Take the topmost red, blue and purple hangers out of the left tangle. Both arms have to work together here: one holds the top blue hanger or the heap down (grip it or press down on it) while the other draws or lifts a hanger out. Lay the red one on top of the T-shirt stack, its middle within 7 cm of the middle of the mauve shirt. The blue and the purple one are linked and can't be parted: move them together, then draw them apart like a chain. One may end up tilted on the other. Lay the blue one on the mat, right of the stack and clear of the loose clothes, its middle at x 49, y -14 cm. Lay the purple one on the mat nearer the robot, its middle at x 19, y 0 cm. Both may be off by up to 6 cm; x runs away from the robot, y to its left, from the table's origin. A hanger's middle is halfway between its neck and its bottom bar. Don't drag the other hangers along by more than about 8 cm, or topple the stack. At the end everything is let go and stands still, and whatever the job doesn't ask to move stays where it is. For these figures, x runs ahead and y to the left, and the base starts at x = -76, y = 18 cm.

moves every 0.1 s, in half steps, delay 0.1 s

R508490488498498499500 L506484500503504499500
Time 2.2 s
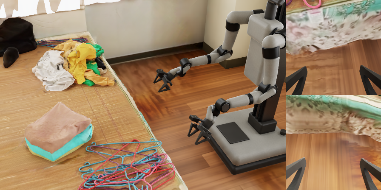C534 R521810728426566487468482593089e636758757 L564812598435567464470521593089e673758644

R514478477497498497500 L513468506506508496500
R532456447492496493500 L525432506511516493500
R544440430489494490500 L538412506516520490500
R552428416484492491500 L547394503516524488500
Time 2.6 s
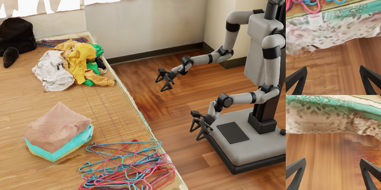C534 R527803720430569482465488593089e638759755 L568799598435572474479516596089e677756638

R553426414485492489500e520514464 L550394508517526487500
R555428413485492489500e517512453 L548392509517526487500
R554426410483492488500 L544392508515526486500
R544436428486494491500 L525418506509518492500
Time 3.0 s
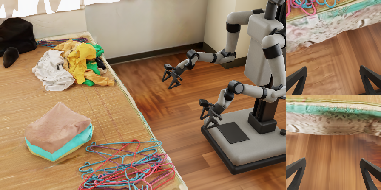C534 R538789703437572470458501591089e641761750 L579779599441580493496505600089e683749626

R534446441490496493500 L515448505506512496500
R530456451492496493500 L513472513508510496500
R524462459493496496500 L513482513508508496500
R517466468492498498500 L504488506
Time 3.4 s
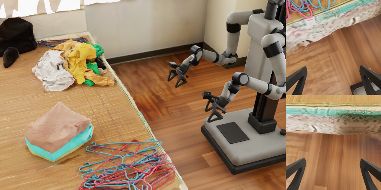C534 R545780692442573464456509589089e641761743 L581771599442582499501503600089e685743619

R515472473495498496500 L501496509
R512472475 L499498510e506486489
R511476478496498499500e505498472 L501498511e506486487
R507478483e504498474
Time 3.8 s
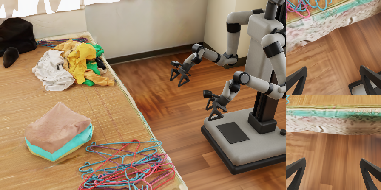C534 R547776688444573461454512588089e641761739 L581769601442582502503500600089e685741617

R506482487496500499500
R508490488
R504492495
R504490495500500500500
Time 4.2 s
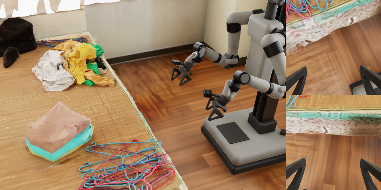C534 R549774685445572459454515587089e641761736 L581769600442582500503502600089e685740617

R504492495 Le504486489
R504488493498500499500 Le504484487
R503490497 L502500494
R500494500 L499498496
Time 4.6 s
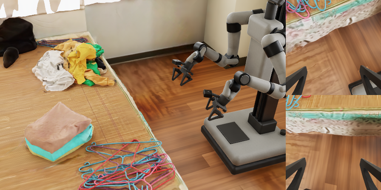C534 R550773684445572458453515587089e641761735 L582770600442582501503501600089e686739616

hold
hold
hold
hold
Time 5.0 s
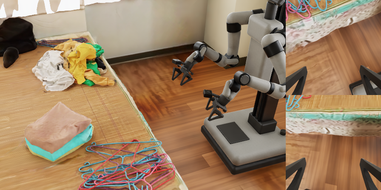C534 R550772684445572458453516587089e641761735 L582770600442582501503501600089e686739615

B504503498
B507507496
B511510495
B513513494
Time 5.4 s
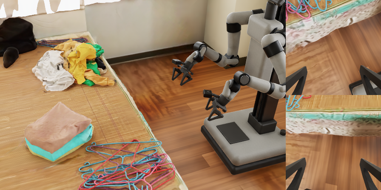C534 R549772683445572458454516587089e641761734 L581770600442582501503501600089e685739614

B514514494
B514514494
B514514494
B515514494
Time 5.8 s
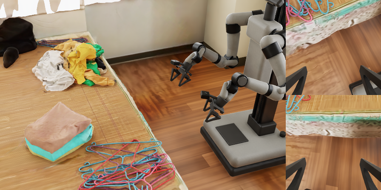C534 R546772680445572459455516588089e639761730 L577770597442582502505501600089e682739610

B515514493
B515514493
B515514493
B514514494
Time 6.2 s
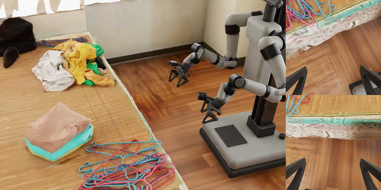C534 R543772678444572460456516589089e637761727 L573770594442582503506501600089e678739605

B514514494
B514514494
B514514494
B515514494
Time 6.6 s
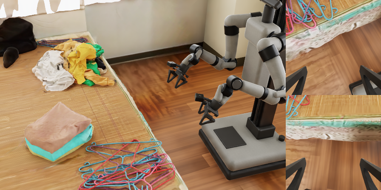C534 R541772676443572460457516589089e635761723 L569770591442582503507501600089e674739601

B515514494
B515514494
B514514494
B514514494
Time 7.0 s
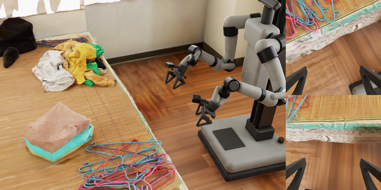C534 R538772673443572461459516590089e632761719 L565770588442582504509501600089e670739597

B514514493
B514514493
B515514494
B515514494
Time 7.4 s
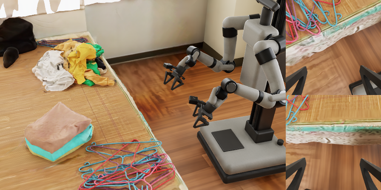C534 R535772671442572462460516590089e630761716 L561770585443582505510501599089e666739593

B515514494
B514514494
B514514494
B514514494
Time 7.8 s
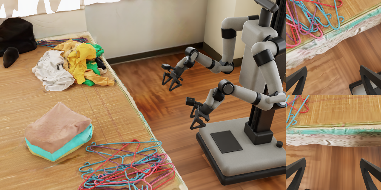C534 R532772668442572463461516591089e628761712 L557770583443582506511501599089e662739589

B514514493
B515514493
B515514494
B515514494
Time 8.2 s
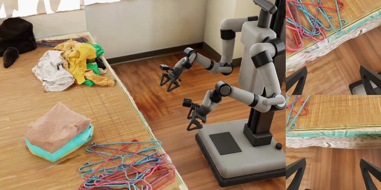C534 R529772666441572464462516591089e626761708 L553770580443582507513501599089e658739585

B514515494
B514515494
B514515494
B514514494
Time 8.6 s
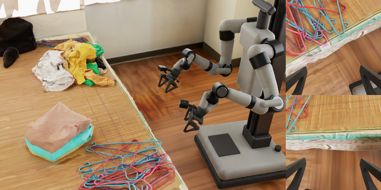C534 R526772664441572464464516592089e623761705 L549770577443582507514501599089e654739581

B515514493
B514514493
B514514494
B514514494
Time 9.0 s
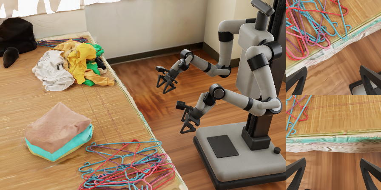C534 R523772662440572465465516592089e621761701 L544770575443582508516501599089e650739577

B514514494
B515514494
B515514494
B515514494
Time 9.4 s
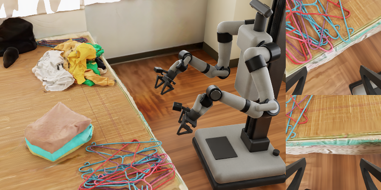C534 R520772659440572466466516593089e618761698 L540770572443582509517501599089e646739573

B514514494
B514514493
B514514493
B514514494
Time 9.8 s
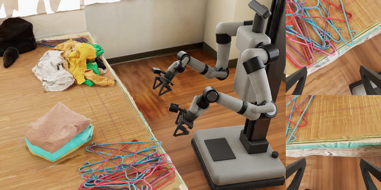C534 R517772657440572467467516593089e616761694 L536770570443582510518501598089e642739569

B514514494
B514514494
B514514494
B514514494
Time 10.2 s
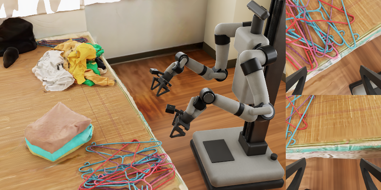C534 R514772655439572468469516594089e613761691 L532770568443582510519501598089e637739565

B514514493
B515515493
B515515494
B515515494
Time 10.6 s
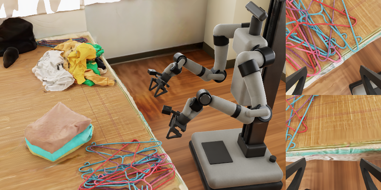C534 R511772653439572468470516594089e610761687 L527770565443582511521501598089e633739561

B514514494
B514514494
B514514494
B514514494
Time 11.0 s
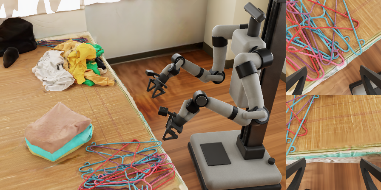C534 R508772651438572469471516594089e608761684 L523770563444582512522501598089e629739558

B514514494
B514514494
B514514493
B514514493
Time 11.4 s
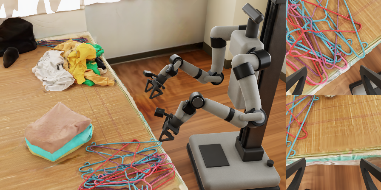C534 R505772649438572470472516595089e605761681 L519770561444582513523501597089e624739554

B515514494
B515515494
B515515494
B514515494
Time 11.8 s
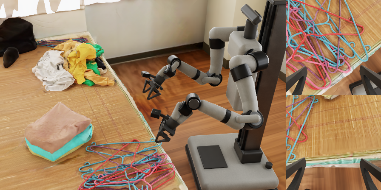C534 R501772647437572471474516595089e602761677 L514770559444582513525501597089e620739550

B514514493
B514514493
B514514494
B514514494
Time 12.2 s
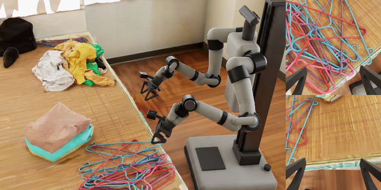C534 R498772645437572472475516596089e599761674 L510770557444582514526501597089e615739547

B514514494
B514514494
B514514494
B514514494
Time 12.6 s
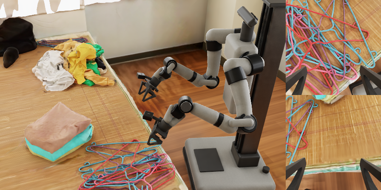C534 R495772643437572473476516596089e597761671 L506770555444582515527501596089e611739543

B514515493
B514515493
B514515494
B514514494
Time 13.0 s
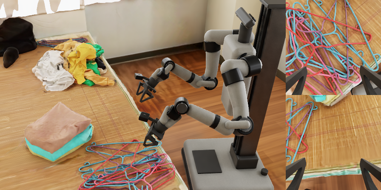C534 R492772641436572474478516596089e594761667 L501770553444582516529501596089e606739540

B514514494
B514514494
B514514494
B514514493
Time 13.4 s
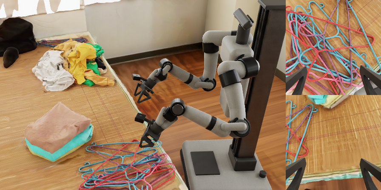C534 R488772640436572474479516596089e591761664 L497770551445582516530501595089e601739537

B514514494
B514514494
B515514494
B515514494
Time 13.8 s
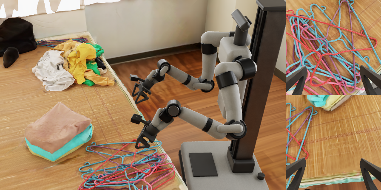C534 R485772638436572475480516597089e588761661 L492770549445582517531501595089e597739534

B515515494
B514515493
B514515493
B514514494
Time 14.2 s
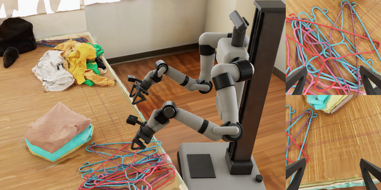C534 R482772636435572476482516597089e585761658 L487770547445582518533501595089e592739530

B514514494
B514514494
B514514494
B514514494
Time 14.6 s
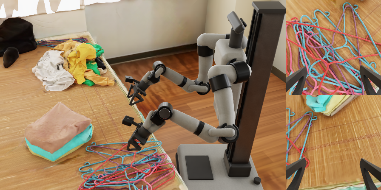C534 R478772635435572477483516597089e582761655 L483770545445582519534501594089e587739527

B514514494
B514514494
B514514493
B514515494
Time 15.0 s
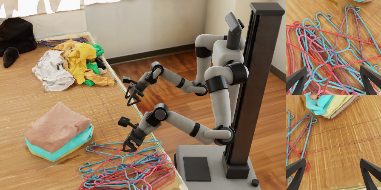C534 R475772633435572478484516597089e578761652 L478770544446582519535501594089e582739524

B514515494
B514515494
B514514494
B514514493
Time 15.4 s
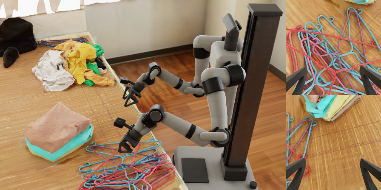C534 R472772631434572479485516598089e575761649 L474770542446582520536501593089e577739521

B514514493
B514514494
B514514494
B514514494
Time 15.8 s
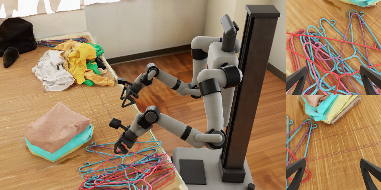C534 R468772630434572480487516598089e572761646 L469770541446582521538501593089e572739518

B514515494
B514515494
B510511495
B507508497
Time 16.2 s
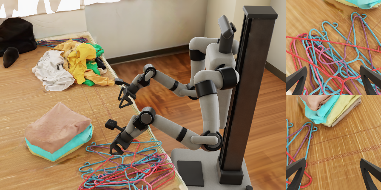C534 R465772628434572480488515598089e569761644 L465770539446582522539501592089e568739516

B503504499
hold
hold
hold
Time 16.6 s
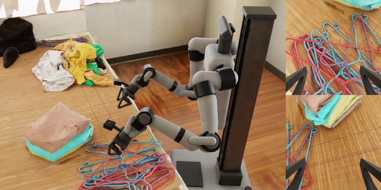C534 R464772628434572481488515598089e568761642 L464770539447582522539501592089e567738514

R501512488500500494460 L514508495502504498460
R502524474499500490460 L527518490506508496460
R503542456499500484460 L549534483510512491460
R503550446497500480465 L563548486511516487470
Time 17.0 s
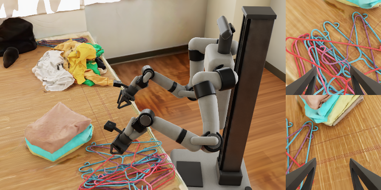C534 R464776624437576481490516598039e567760639 L467771536448582526542498591040e571737512

R506556441497498478481 L569550482511516487486
R506554441497498478494 L569548484513516489495
R507554443497500478500e485482445 L569550484513516487500
R504554442497500478500e482480441 L571552486513518485500e551476477
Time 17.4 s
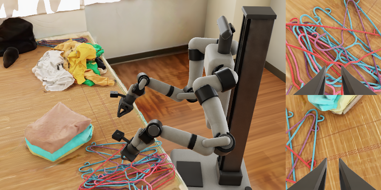C534 R465787615449584481492518598019e564758631 L479779532457582537551488585025e581734507

R505538448495498484500 L553540489509512489500e537480484
R505534452495498484500 L549536485507510492500
R504534460497500484500 L548534491510510491500
R502534462497500486500 L543532487508508492500
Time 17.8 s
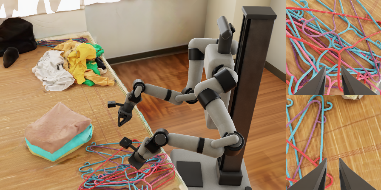C534 R467795604460589477493522597019e561754624 L488785529464581546558481579025e588731504

R498524472498502492500 L537528490506506492500
R497518478500500492500 L530520492506506494500
R499514484 L522516493504504496500
R497512488500500496500 L518514493502504496500
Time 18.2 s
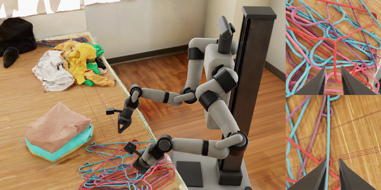C534 R467799599466591476495523597019e559752620 L493789528469581550560475576025e591731504

R497508488500502496500e495488480 L514512493
R499510488e493488480 L512510491502502498500
R499508482496500496500 L514510493502502498500
R503516482498498494500 L516510493502504496500
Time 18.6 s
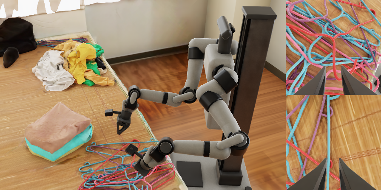C534 R466801598467592477496523597019e557750618 L495790527470580552560474575025e593731504

R503514486 L514510495
R497502490 L508506494
R494496496 L506504498
L504502498
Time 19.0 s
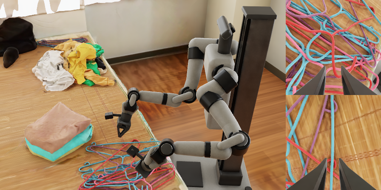C534 R467803596469592476496524597019e557749617 L496791527472580553561473574025e593730504

L504502498
L504504498
L504502498
hold
hold
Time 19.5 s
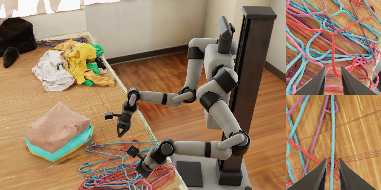C534 R466802596469592476496523597019e556749617 L496791527472580553561473574025e593730504

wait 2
R496514496 L496512508
R490528493500502498500 L493526514498498498500
R489536491 L491532519
R489528491 L481518511
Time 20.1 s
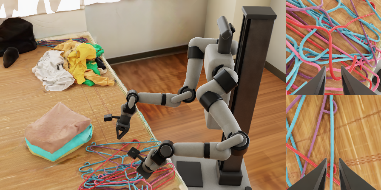C534 R465808595470593477497523597019e555748617 L498797530475581553561470574025e592731504

R489518491 L480514507
R492516492 L485512509498496502500
R496510494 L488506505
R496508496 L488504503
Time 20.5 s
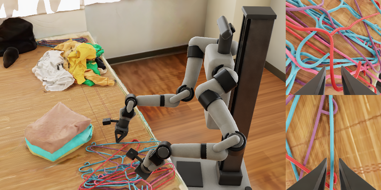C534 R464811594470593477497523597019e553747617 L495799532474581552560472575025e590731504

R494508496 L490508503
R494512496 L490510507
R496512494 L488508507
R498508496 L488504503
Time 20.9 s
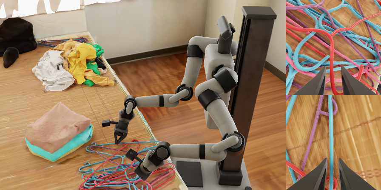C534 R463814594470593477497523597019e552746617 L495802533475582552560471575025e589732504

R498504496 L490500501
R498502498 L492500500
R498500498498500500480 L494500500498500502474
R500500498498500500480 L494500500498500502474
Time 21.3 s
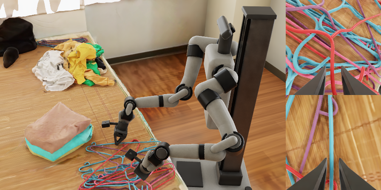C534 R462814593470592477497523597007e551745617 L495802533474582552560472575013e588732505

R500500498498500500492 L492498498498498502487
L494498500500498502495
L496498500500498502495
L496498500500500500495
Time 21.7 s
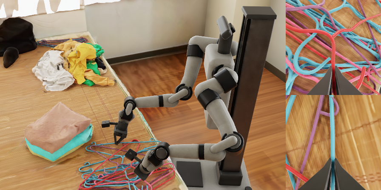C534 R462814593469592477497524597005e551745617 L494802533474582551560472575005e588732505

hold
hold
hold
hold
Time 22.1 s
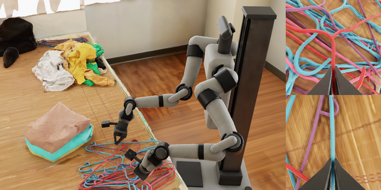C534 R462814593469592476497524597005e551745617 L494802533474582551560472575005e587732505

L496498492
L491496485
L480492467
L475492457
L469490448
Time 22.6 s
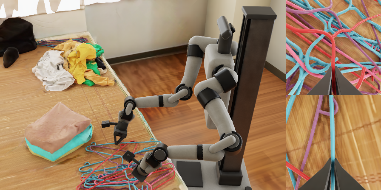C534 R462814593469592476497524597005e551745617 L490802528473582551559472576005e584731504

L465488446
L463484446
L459478446
L451470451
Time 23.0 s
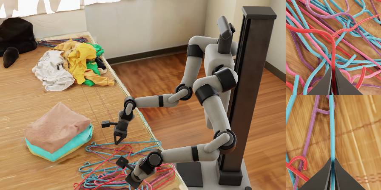C534 R462814593469592476497524597005e551745617 L483800517473582551559472576005e577727503

L443464457
L457472477
L451464485504498504495
L445462487506494502495
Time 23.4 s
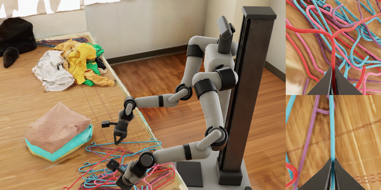C534 R462814593469592476497524597005e551745617 L474794509472582550558473577005e568723504

L428448496510482501495
L413432513514474503495
L408428530516470505495
L410432533516466505495
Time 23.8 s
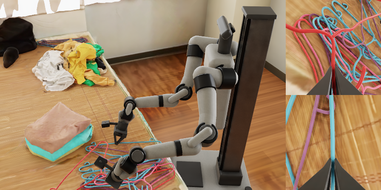C534 R462814593469592476497524597005e551745617 L459783509462578550545468583005e558723509

L412432535516464507495
L410428535518464507495
L424440535516472505495
L438450532514478505495
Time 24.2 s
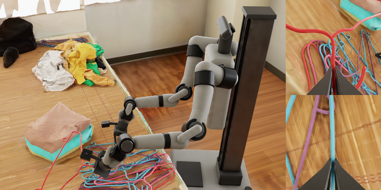C534 R462814593469592476497524597005e551745617 L442771513448572546525462589005e548723516

L463470520510488503495
L485488513506494502495
L498498506
L500500506
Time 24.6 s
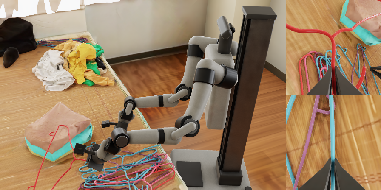C534 R462814593469592476497524597005e551745617 L437767515444570544520460589005e543722520

L500500506
L500500506
L500502506
L502502506
hold
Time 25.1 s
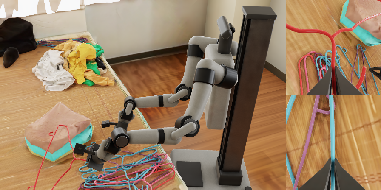C534 R462814593469592476497524597005e551745617 L437767516444569545520459589005e543722520

hold
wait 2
L495500518502500500495
L492498535504498500495
L485500559504498500495
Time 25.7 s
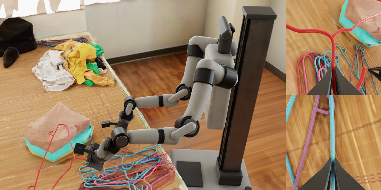C534 R462814593469592476497524597005e551745617 L437767519443569545519457588005e543723521

L482502571506496500495
L483504577506496498495
L483504577506496498495
L483500577506496500495
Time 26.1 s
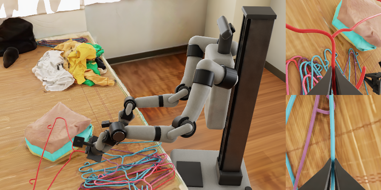C534 R462814593469592476497524597005e551745617 L433767532443568546516454588005e540728528

L481500577506496500495
L487502559
L487500559504498500495
L484498563504496500495
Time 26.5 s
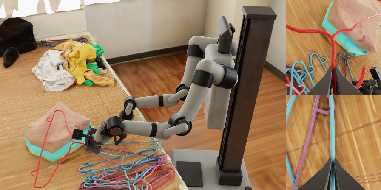C534 R462814593469592476497524597005e551745617 L430767544442567547514452586005e537732537

L483500577506494500495
L488502563506496500495
L485500559
L483502559504496500495
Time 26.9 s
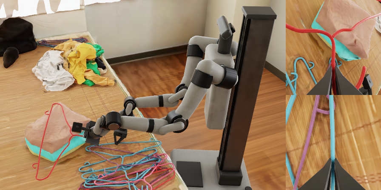C534 R462814593469592476497524597005e551745617 L427767557441565548512448585005e535735545

L482502573504496500495
L485500559504496500495
L485504553502496498495
L483506557502494498495e488494535
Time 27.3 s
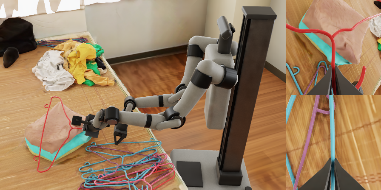C534 R462814593469592476497524597005e551745617 L425767570440563549510445583005e533735553

L482506571504494498495
L484494561
L484496561504498500495
L480500563502496500495
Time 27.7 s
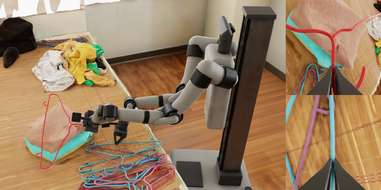C534 R462814593469592476497524597005e551745617 L422768581439562549506442581005e532735561

L481502577504496500495
L485500553
L485512545500498500495
L482522541
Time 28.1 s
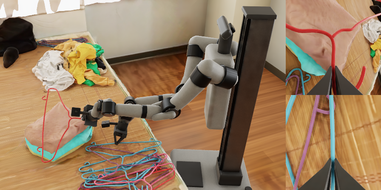C534 R462814593469592476497524597005e551745617 L419769593438560550505439579005e530732567

L487526543
L488522535
L487518521
L491520513
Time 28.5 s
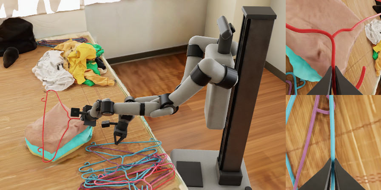C534 R462814593469592476497524597005e551745617 L417775599438562548503440580005e527729569

L493516512
L493510510
L492500508
L494502504
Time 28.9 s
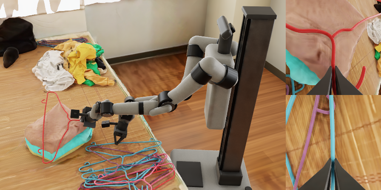C534 R462814593469592476497524597005e551745617 L416779601438562549503440580005e526726570

L494506504
L496510506
L496508506
L496502504
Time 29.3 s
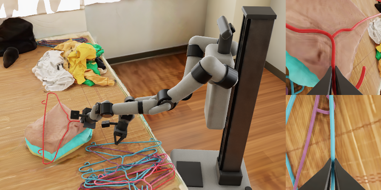C534 R462814593469592476497524597005e551745617 L416781601438562548503440580005e525724570

L496498502
L496498502500500502517
L498498500500500502517
L498496500498500502515
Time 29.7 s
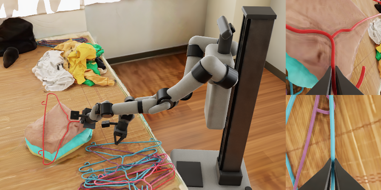C534 R462814593469592476497524597005e551745617 L415780602438561549503439580018e525723570

hold
L502506500
L502506500
hold
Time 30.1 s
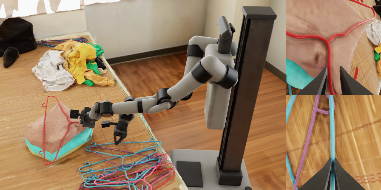C534 R462814593469592476497524597005e551745617 L415780602437561549503440580021e525723570

hold
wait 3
L508492494
L517484487
L535476474502502498500
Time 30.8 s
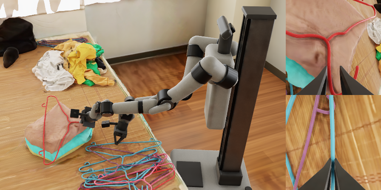C534 R462814593469592476497524597005e551745617 L415777602437560549505441580021e527727569

L549480455498502496500
L555492445492510498500
L555506443486518499500
L536510460490512499500
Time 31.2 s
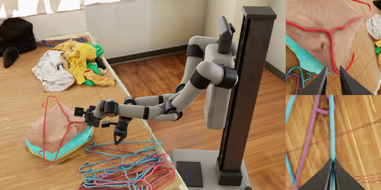C534 R462814593469592476497524597005e551745617 L425774593441565549510446584021e534738564

L530514460488516501500
L538516460484524501500
L531514456486518501500
L533518446484518501500
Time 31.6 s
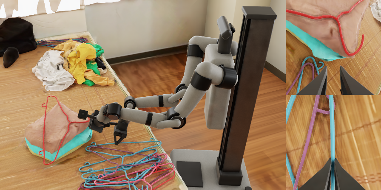C534 R462814593469592476497524597005e551745617 L431777584446569548520455587021e537740554

L543522451482526499500
L534516458484520499500
L531518444482518501500
L539516450480524501500
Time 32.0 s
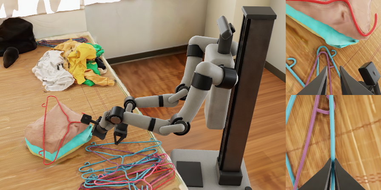C534 R462814593469592476497524597005e551745617 L438781577453574548533465588021e540739542

L532512458484520501500
L529514446482518501500
L535514450480524503500
L530512458484518501500
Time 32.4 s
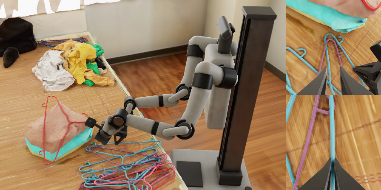C534 R462814593469592476497524597005e551745617 L445785569460580545548476585021e544735532

L529512448482518501500
L537514452480526501500
L532510460484520501500
L522512459486514503500
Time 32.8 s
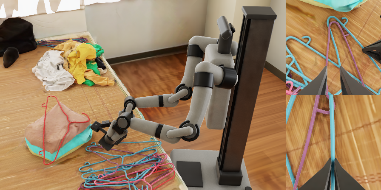C534 R462814593469592476497524597005e551745617 L452790559466586539558487580021e548731523

L522516473488516503500
L527522478488516499500
L515510481492508498500
L508510496
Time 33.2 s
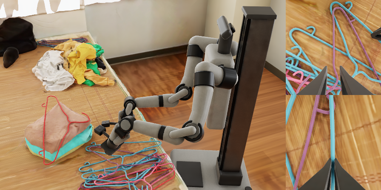C534 R462814593469592476497524597005e551745617 L455792554468588535565494576021e550728519

L506514504500504500500
L508520504
L512522505
L510520501500502498500
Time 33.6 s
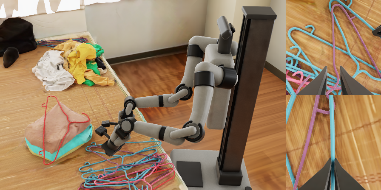C534 R462814593469592476497524597005e551745617 L456794555468588535567495574021e550728518

L508516500
L506514500
L504516502
L504516502
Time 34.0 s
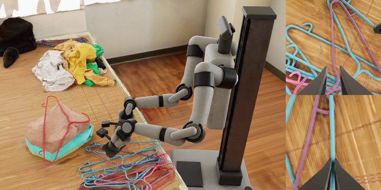C534 R462814593469592476497524597005e551745617 L456797555468588535567495574021e551729518

L504510506
L502504504
hold
hold
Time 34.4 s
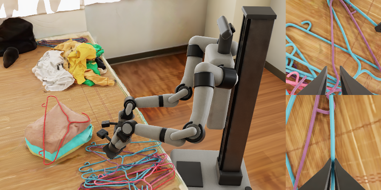C534 R462814593469592476497524597005e551745617 L457798555468588535567495574021e551730519

hold
L498516506
L494530508500498502500
L495540514
L495538514
L493530510502498500500
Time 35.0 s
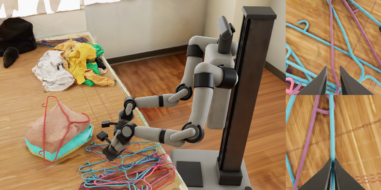C534 R462814593469592476497524597005e551745617 L456805557468588535567494574021e550732522

L490520509
L492516506
L492512506
L492510506
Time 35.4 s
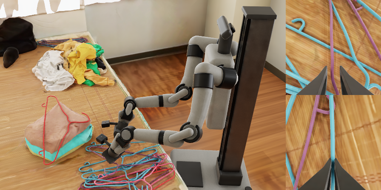C534 R462814593469592476497524597005e551745617 L455809558468588536566494575021e549734525

L492510508
L494506506
L494504506
L492502502
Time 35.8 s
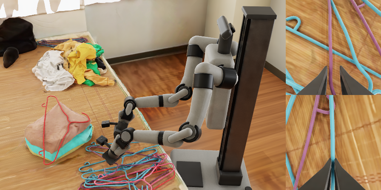C534 R462814593469592476497524597005e551745617 L455812559468588536566493575021e548735527

L494498502500500502479
L494494502500500502479
L496494502500500502490
L496494500500500500494
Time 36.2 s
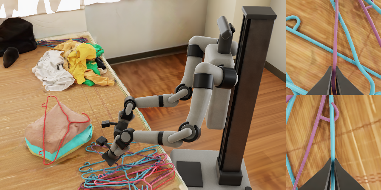C534 R462814593469592476497524597005e551745617 L455813559468588536566493575006e548736527

L496494500500500500494
L496494502500500502494
L496494502
L498496498
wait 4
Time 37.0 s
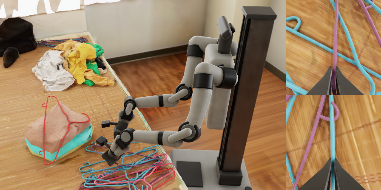C534 R462814593469592476497524597005e551745617 L454813559468588535566494575006e548735527

hold
R502490498500498500496 L504490500498498500494
R506484496500496500496 L510482497496496500494
R510466493500492500496 L521464491492492502494
R515458489500488500496 L529450484490488505494
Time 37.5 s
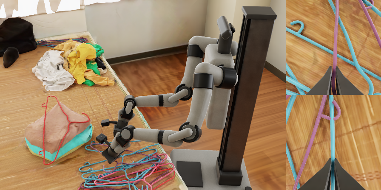C534 R462810593469592476494523597005e552746618 L454807559464588531564498577006e550735525

R507442490498488506496 L525434482489488511494
R500430492497490512496 L519424483487490515494
R490418497495494518496 L507410490485494521494
R482410497495496522496 L500404492483496525494
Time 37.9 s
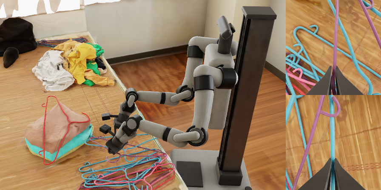C534 R462796591464589473486524596005e554748619 L456790557452585521558513580006e555735519

R478406499493496524496 L492400498484496527494
R476406501493496524496 L492400502486494527494
R473416526495496524496 L487410525487496525494
R469418544497496522496 L485420543489496523494
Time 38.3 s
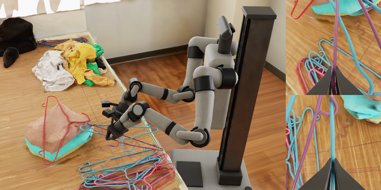C534 R457778592450580468480525595005e555750622 L454769558435575510550533580006e556735519

R466424568497496520496 L478428571491498521494
R463430580497498518496 L469418586493498522494
R463432588499498518496 L467420590495496520494
R465432584499496518496 L467424588495496520494
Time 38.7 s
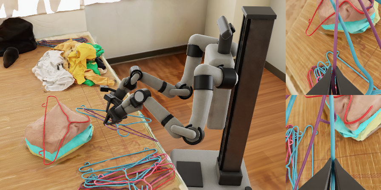C534 R450764607440573466475524594005e551750633 L450754573425566504543545578006e549737528

R463428584499496520496 L469428586493496518494
R463430584499498520496 L471430584493496518494
R470442566499498516496 L474440570495496516494
R475452550499498512496e485484551 L479454555497498512494e476502564
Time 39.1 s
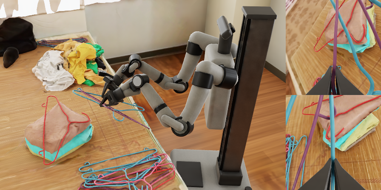C534 R443753624433565464472522593005e548748644 L444741590417555500535553577006e540737541

R485472523498498508496e492488535 L490480527496498504494e490508543
R491484515 L499500516
R498498504 L502510506
L500510500
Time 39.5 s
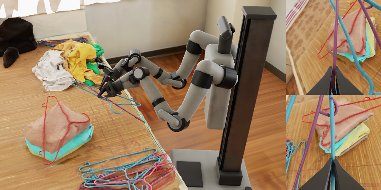C534 R441748627431562463470522593005e547747649 L443736593415552499532555577006e538737547

L500512498
L500512498
L500512498
L500508500
L500504500
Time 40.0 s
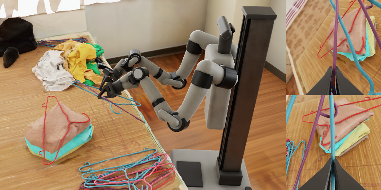C534 R441749626431562463470522593005e547747649 L443737593415553498533555577006e538737547

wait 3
B503497502
B506493505
B508489507
B510485508
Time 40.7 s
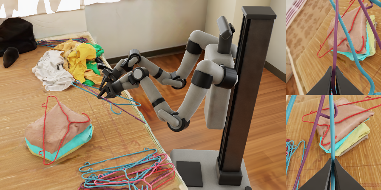C534 R441749626431562463469522593005e546747650 L442737593415553498533555577006e537737548

B511484508
B511483508
B511483508
B511483508
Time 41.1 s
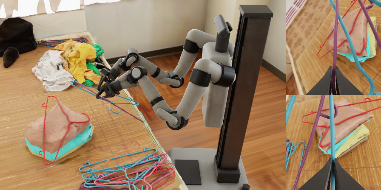C534 R438749628432562462468522592005e543747653 L440737595416553496531555577006e536737551

B511483508
B511483508
B511483509
B511483509
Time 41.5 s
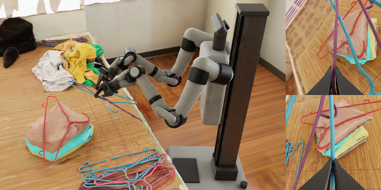C534 R435749630432562460466522592005e540747657 L438737596416553495530555578006e535737554

B511483508
B511484508
B511484508
B511484508
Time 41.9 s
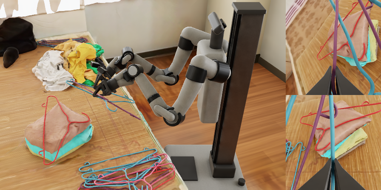C534 R432749631433562459465522591005e536747660 L436737598416553493529555578006e533737558

B511483508
B511483508
B511483508
B511483508
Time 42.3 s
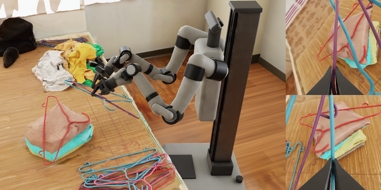C534 R430749633434562458463522590005e533747663 L434737599416553492527555579006e532737561

B511483509
B511483509
B511483508
B511483508
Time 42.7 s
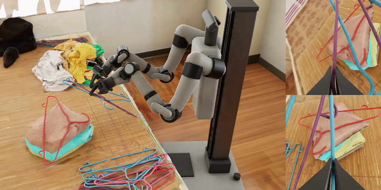C534 R427749634435562457461522590005e530747666 L431737601416553490526555579006e530737564

B511483508
B511483508
B511483508
B511483508
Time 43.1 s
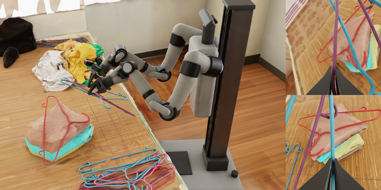C534 R424749635435562456460522589005e526747670 L429737602416553489524555580006e529737567

B511483508
B511483509
B511484508
B511484508
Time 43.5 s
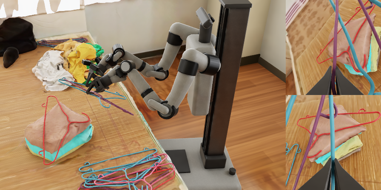C534 R421749637436562454458522588005e523747673 L427737604416553487523555580006e527737570

B511484508
B511483508
B511483509
B511483509
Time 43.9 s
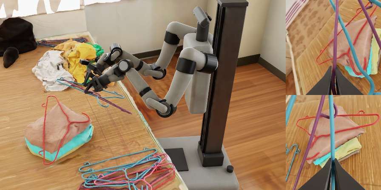C534 R418749638437562453457522587005e519747676 L424737605417553486522555581006e525737573

B511483508
B511483508
B511483508
B511483508
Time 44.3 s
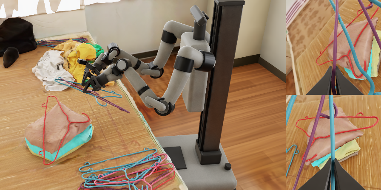C534 R415749639438562452455522587005e515747679 L422737606417553484520555581006e523737577

B510483508
B510483508
B510483508
B511483508
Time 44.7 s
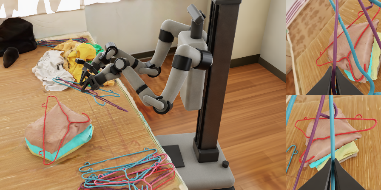C534 R412749640439562451454522586005e512747682 L420737608417553483519555581006e522737580

B511483508
B511483508
B511483508
B511483509
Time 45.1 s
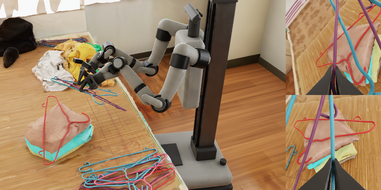C534 R409749641440562450452522585005e508747685 L417737609417553481517555582006e520737583

B511483509
B511483509
B511483508
B511483508
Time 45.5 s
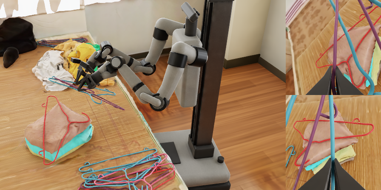C534 R406749642441562449451522584005e504747687 L415737610418553480516555582006e518737586

B511483508
B511483508
B511483508
B511483508
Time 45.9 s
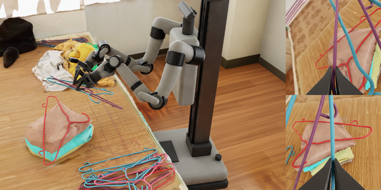C534 R403749643441562448449522583005e500747690 L412737611418553479514555582006e516737589

B511483508
B510483508
B510483508
B510483508
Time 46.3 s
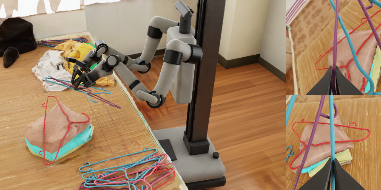C534 R400749644442562447448522582005e497747693 L410737613419553477513555582006e514737592

B511483508
B511483509
B511483509
B511483508
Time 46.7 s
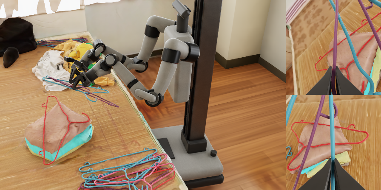C534 R397749645443562446446522581005e493747696 L408737613419553476511555583006e512737595

B511483508
B511483508
B511483508
B511483508
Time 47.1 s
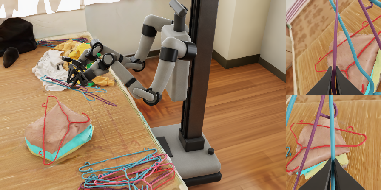C534 R394749646444562445445522580005e489747698 L405737615419553474510555583006e509737598

B510483508
B510483508
B510483508
B511483509
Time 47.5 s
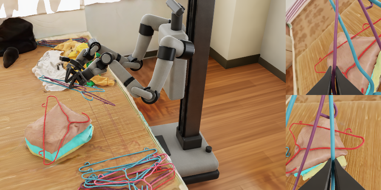C534 R391749647445562444443522580005e485747700 L403737616420553473509555583006e507737600

B511483509
B511483508
B511483508
B511483508
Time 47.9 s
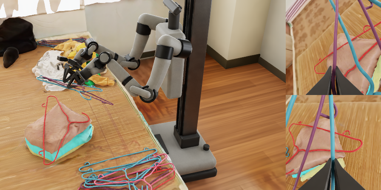C534 R388749648446562443442522578005e481747703 L400737616420553471507555583006e505737603

B511483508
B511483508
B510483508
B510483508
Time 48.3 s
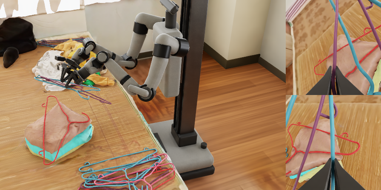C534 R385749648447562442441522577005e477747705 L398737617421553470506555583006e503737606

B510483508
B511483509
B511483509
B511483508
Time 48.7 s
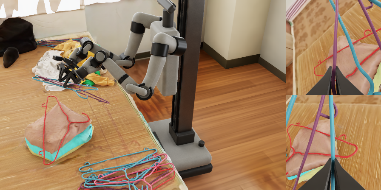C534 R382749649448562441439522576005e473747707 L395737618422553469504555583006e500737609

B511483508
B511483508
B510482508
B510482508
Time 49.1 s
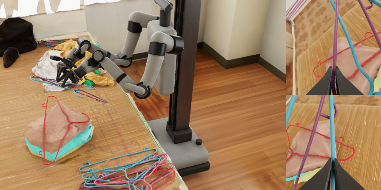C534 R379749649449562440438522575005e469747710 L392737619422553467503555583006e498737611

B510482508
B511483508
B511483508
B511483508
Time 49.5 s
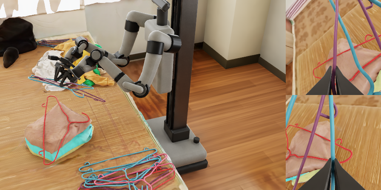C534 R376749650450562439437522574005e464747712 L390737620423553466501555583006e495737614

B511483508
B510483509
B510483509
B510483509
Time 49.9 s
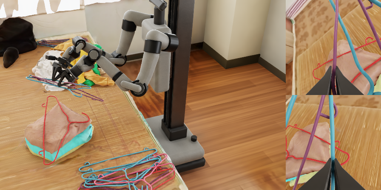C534 R373749651452562438435522573005e460747714 L387737621423553464500555583006e493737617

B511483508
B511483508
B511483508
B511483508
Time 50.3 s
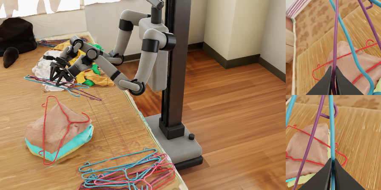C534 R370749651453562438434522572005e456747716 L385737621424553463498555583006e490737619

B510483508
B510483508
B510482508
B510482508
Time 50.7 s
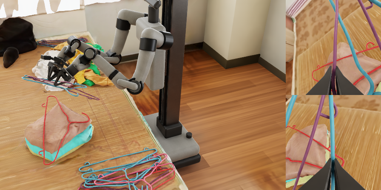C534 R367749651454562437433522571004e452747718 L382737622425553462497555583006e488737622

B511482508
B511483508
B508487506
B506491504
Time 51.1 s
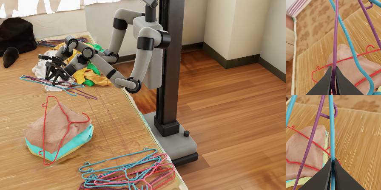C534 R363749652455562436432522570004e448747719 L380737623425553460495555583006e486737624

B503495502
hold
hold
hold
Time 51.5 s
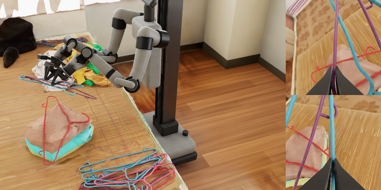C534 R363749652455562436431522570004e447747721 L379738623425553460495555583006e485738626

R498504514501502498496 L502508512502502501494
R495510526503504499496 L501516522504502500494
R492518553503510497496 L501528544507504499494
R494526569504514495496 L501534559509506500494
R496526559504512495496 L501528548507506499494
R497528557507510494496 L502530545507506499494
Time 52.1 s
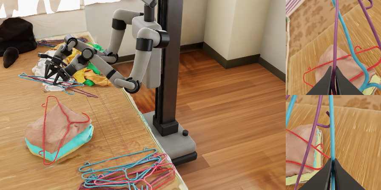C534 R361752663452564441437521575004e448749723 L379744633425557467500550586006e485741630

R494524565506514496496 L502532551507506499494e506528537
R490524568506514496496 L502536555507508499494e507530540
R495530566507514494496 L502542560511512496494
R496532570507514494496 L502540562511514496494
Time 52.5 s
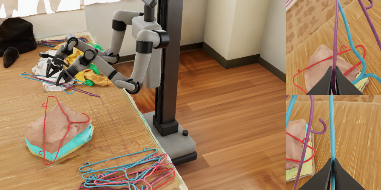C534 R359757674449568447444521580004e450751727 L380750642424559473505547588006e486746635

R494526563506514496496 L502536555509512495494
R495530561507514494496 L506542557509512495494
R494528563507514494496e507506525 L507542560509512495494
R495526561508514497496e504506526 L508542558508510492494
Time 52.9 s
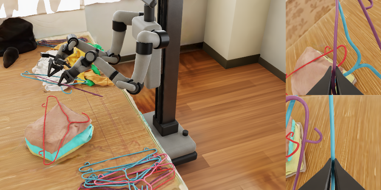C534 R357762686446571455453519586004e451753730 L380758653424562482513543589006e488748638

R498528556507512494496 L511542555508510492494
R499532552505512493496 L514542558507510494494
R496526550505512493496 L515544557507510494494e515520526
R497534551508512492496 L518546554508510492494e517520527
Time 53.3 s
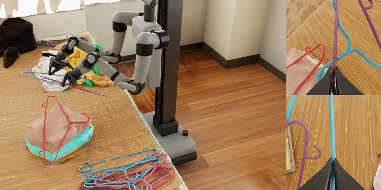C534 R356766696445574461460518590004e452753733 L383767664426566489521539590006e489750642

R497536553508512492496 L520544554508510492494
R497536551508512492496 L521542553508510492494
R497538551508514491496 L525544548508510492494
R498538549508514491496 L529546548508510492494
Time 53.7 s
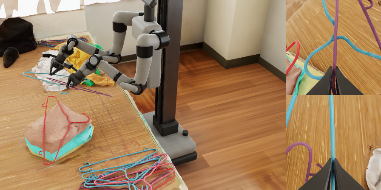C534 R355772704446578468468516593004e453754734 L386774673428570496528534590006e492753645

R497536547508514492496 L530548546506510492494
R499540539508514491496 L536552537506510492494
R499546537509514489496 L544552534506510492494
R498540530507512490496 L545550532507510490494
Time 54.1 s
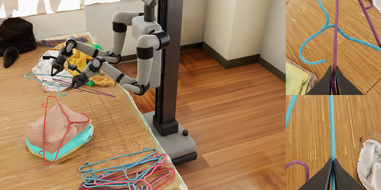C534 R355780712449583478478512597004e452754733 L392783680432573502535530589006e496755646

R495536522507512490496 L550548526507510490494
R494538515509514489496 L556544518508508491494
R494536508507512490496 L555542515506508492494
R496538494505510489496e489488476 L558540503507508490494
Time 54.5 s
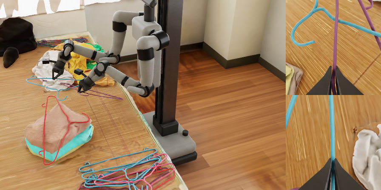C534 R354788716455588486486509599004e451753730 L402793684437577508542525587006e503757644

R497540488507510488496 L560536491509506489494
R499530482504506491496 L549528488508504491494
R498528469501504492496 L547528477508502491494
R497534466505506489496 L548524469511504490494
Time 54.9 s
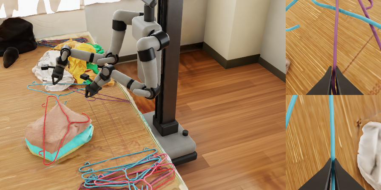C534 R354796713460591492492506600004e448750724 L411798681442580513546519587006e511757639

R500538454504504486496 L551524459512502488494
R499532447502502490496 L549526458510502487494
R495526461501502494496e485470454 L532520470508502491494
R499528473499502493496e488472462 L522520479508502492494
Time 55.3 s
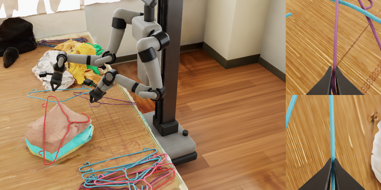C534 R354804706468595495495503600004e445745717 L420803673448584518548510587006e518756634

R499530478495500496496 L508520491508500492494
R496528483 L504522495505500493494
R496518494 L502514501504502495494
R499516497499500497496 L500510500
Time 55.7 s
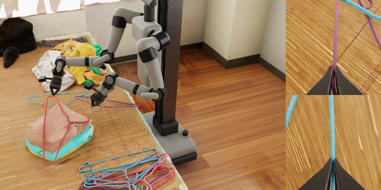C534 R354810703470595493495505600004e443742714 L421807671452585521548506587006e519755632

R496512498 L498510499503500497494
R496512498498500499496 L499512497
R496512498e494486489 L498510499502500494494
R497514501498500499496e491484490 L498508499e488494493
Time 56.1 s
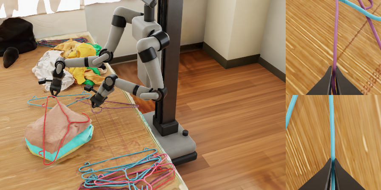C534 R354813702471595493495506600004e442740713 L421809671453586521549505587006e519755632

R499512493 L496508498
R500510491498500499496 L496504494501500498494
R502508496 L497502497
L498500499
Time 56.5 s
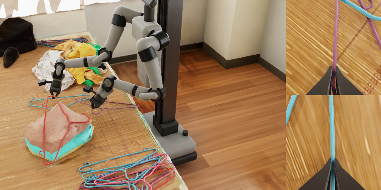C534 R354815702471595492495507600005e441738712 L421811671455586522549503587006e517755631

hold
hold
hold
hold
hold
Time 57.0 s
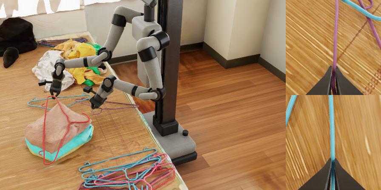C534 R354815702471595492495507600005e441738712 L421811671455587523549502587006e517755631

R500500500500500500518 L501500498500500500516
R500500500500500500518 L501500498500500500516
R500500500501500498515 L500500500500500500514
hold
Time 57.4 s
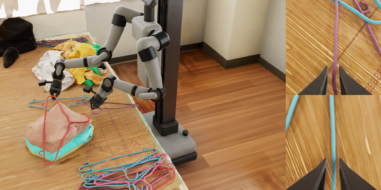C534 R354815701472596491495508600021e441738712 L421811671455586523549502587020e517755631

R498496499
R497496501
hold
R504488502 L506488496
R506474502 L509476493
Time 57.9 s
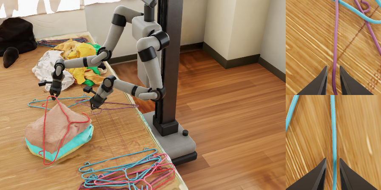C534 R354814702472596492496507600021e441739712 L421811671456587523549502587020e518754630

R516450503 L522452485
R529440499 L531436483
R529444499 L533440484
R525454502 L531450485
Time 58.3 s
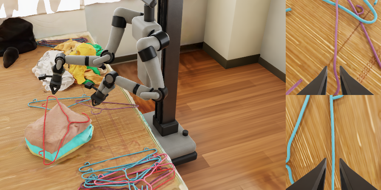C534 R356801703471595492495507600021e445742712 L425799668455586523549503587020e520753627

R519476502 L522472490
R511490500 L513486495e503486482
R509502500 L507498499e499490487
R507502499 L502498496
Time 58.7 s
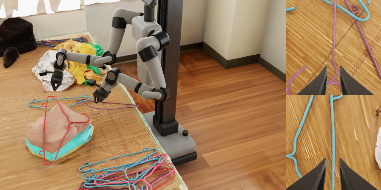C534 R358798703471595492496507600021e447744712 L429796667456587524549501587020e522751624

R505502498 L495496496
R504502500 L499498497
R505502498 L499498497
R505502498 L499498497
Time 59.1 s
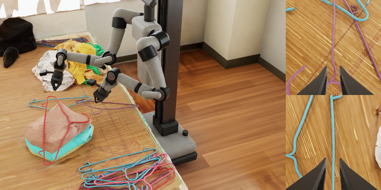C534 R358798703471595492496507600021e447744712 L428796667456587524549501587020e522750624

R503502499
hold
hold
hold
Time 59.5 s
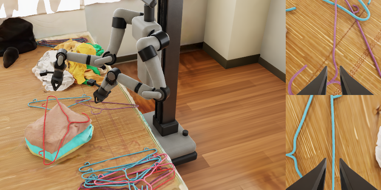C534 R358798703472596492495507600021e447744712 L428796666455587523549502587020e522750624

hold
hold
hold
hold
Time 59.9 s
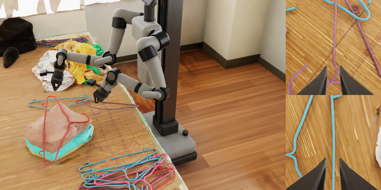C534 R358798703472596492495507600021e447744712 L428796666455587523549502587020e522750624

hold
hold
hold
hold
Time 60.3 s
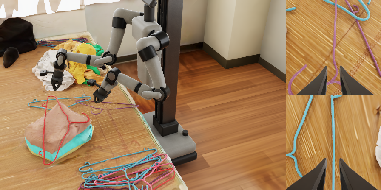C534 R358798703472596492495507600021e447744712 L428796666455587523549502587020e522750624

hold
hold
hold
hold
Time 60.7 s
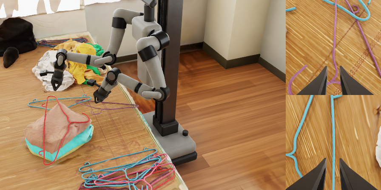C534 R358798703472596492495507600021e447744712 L428796666455587523549502587020e522750624

done
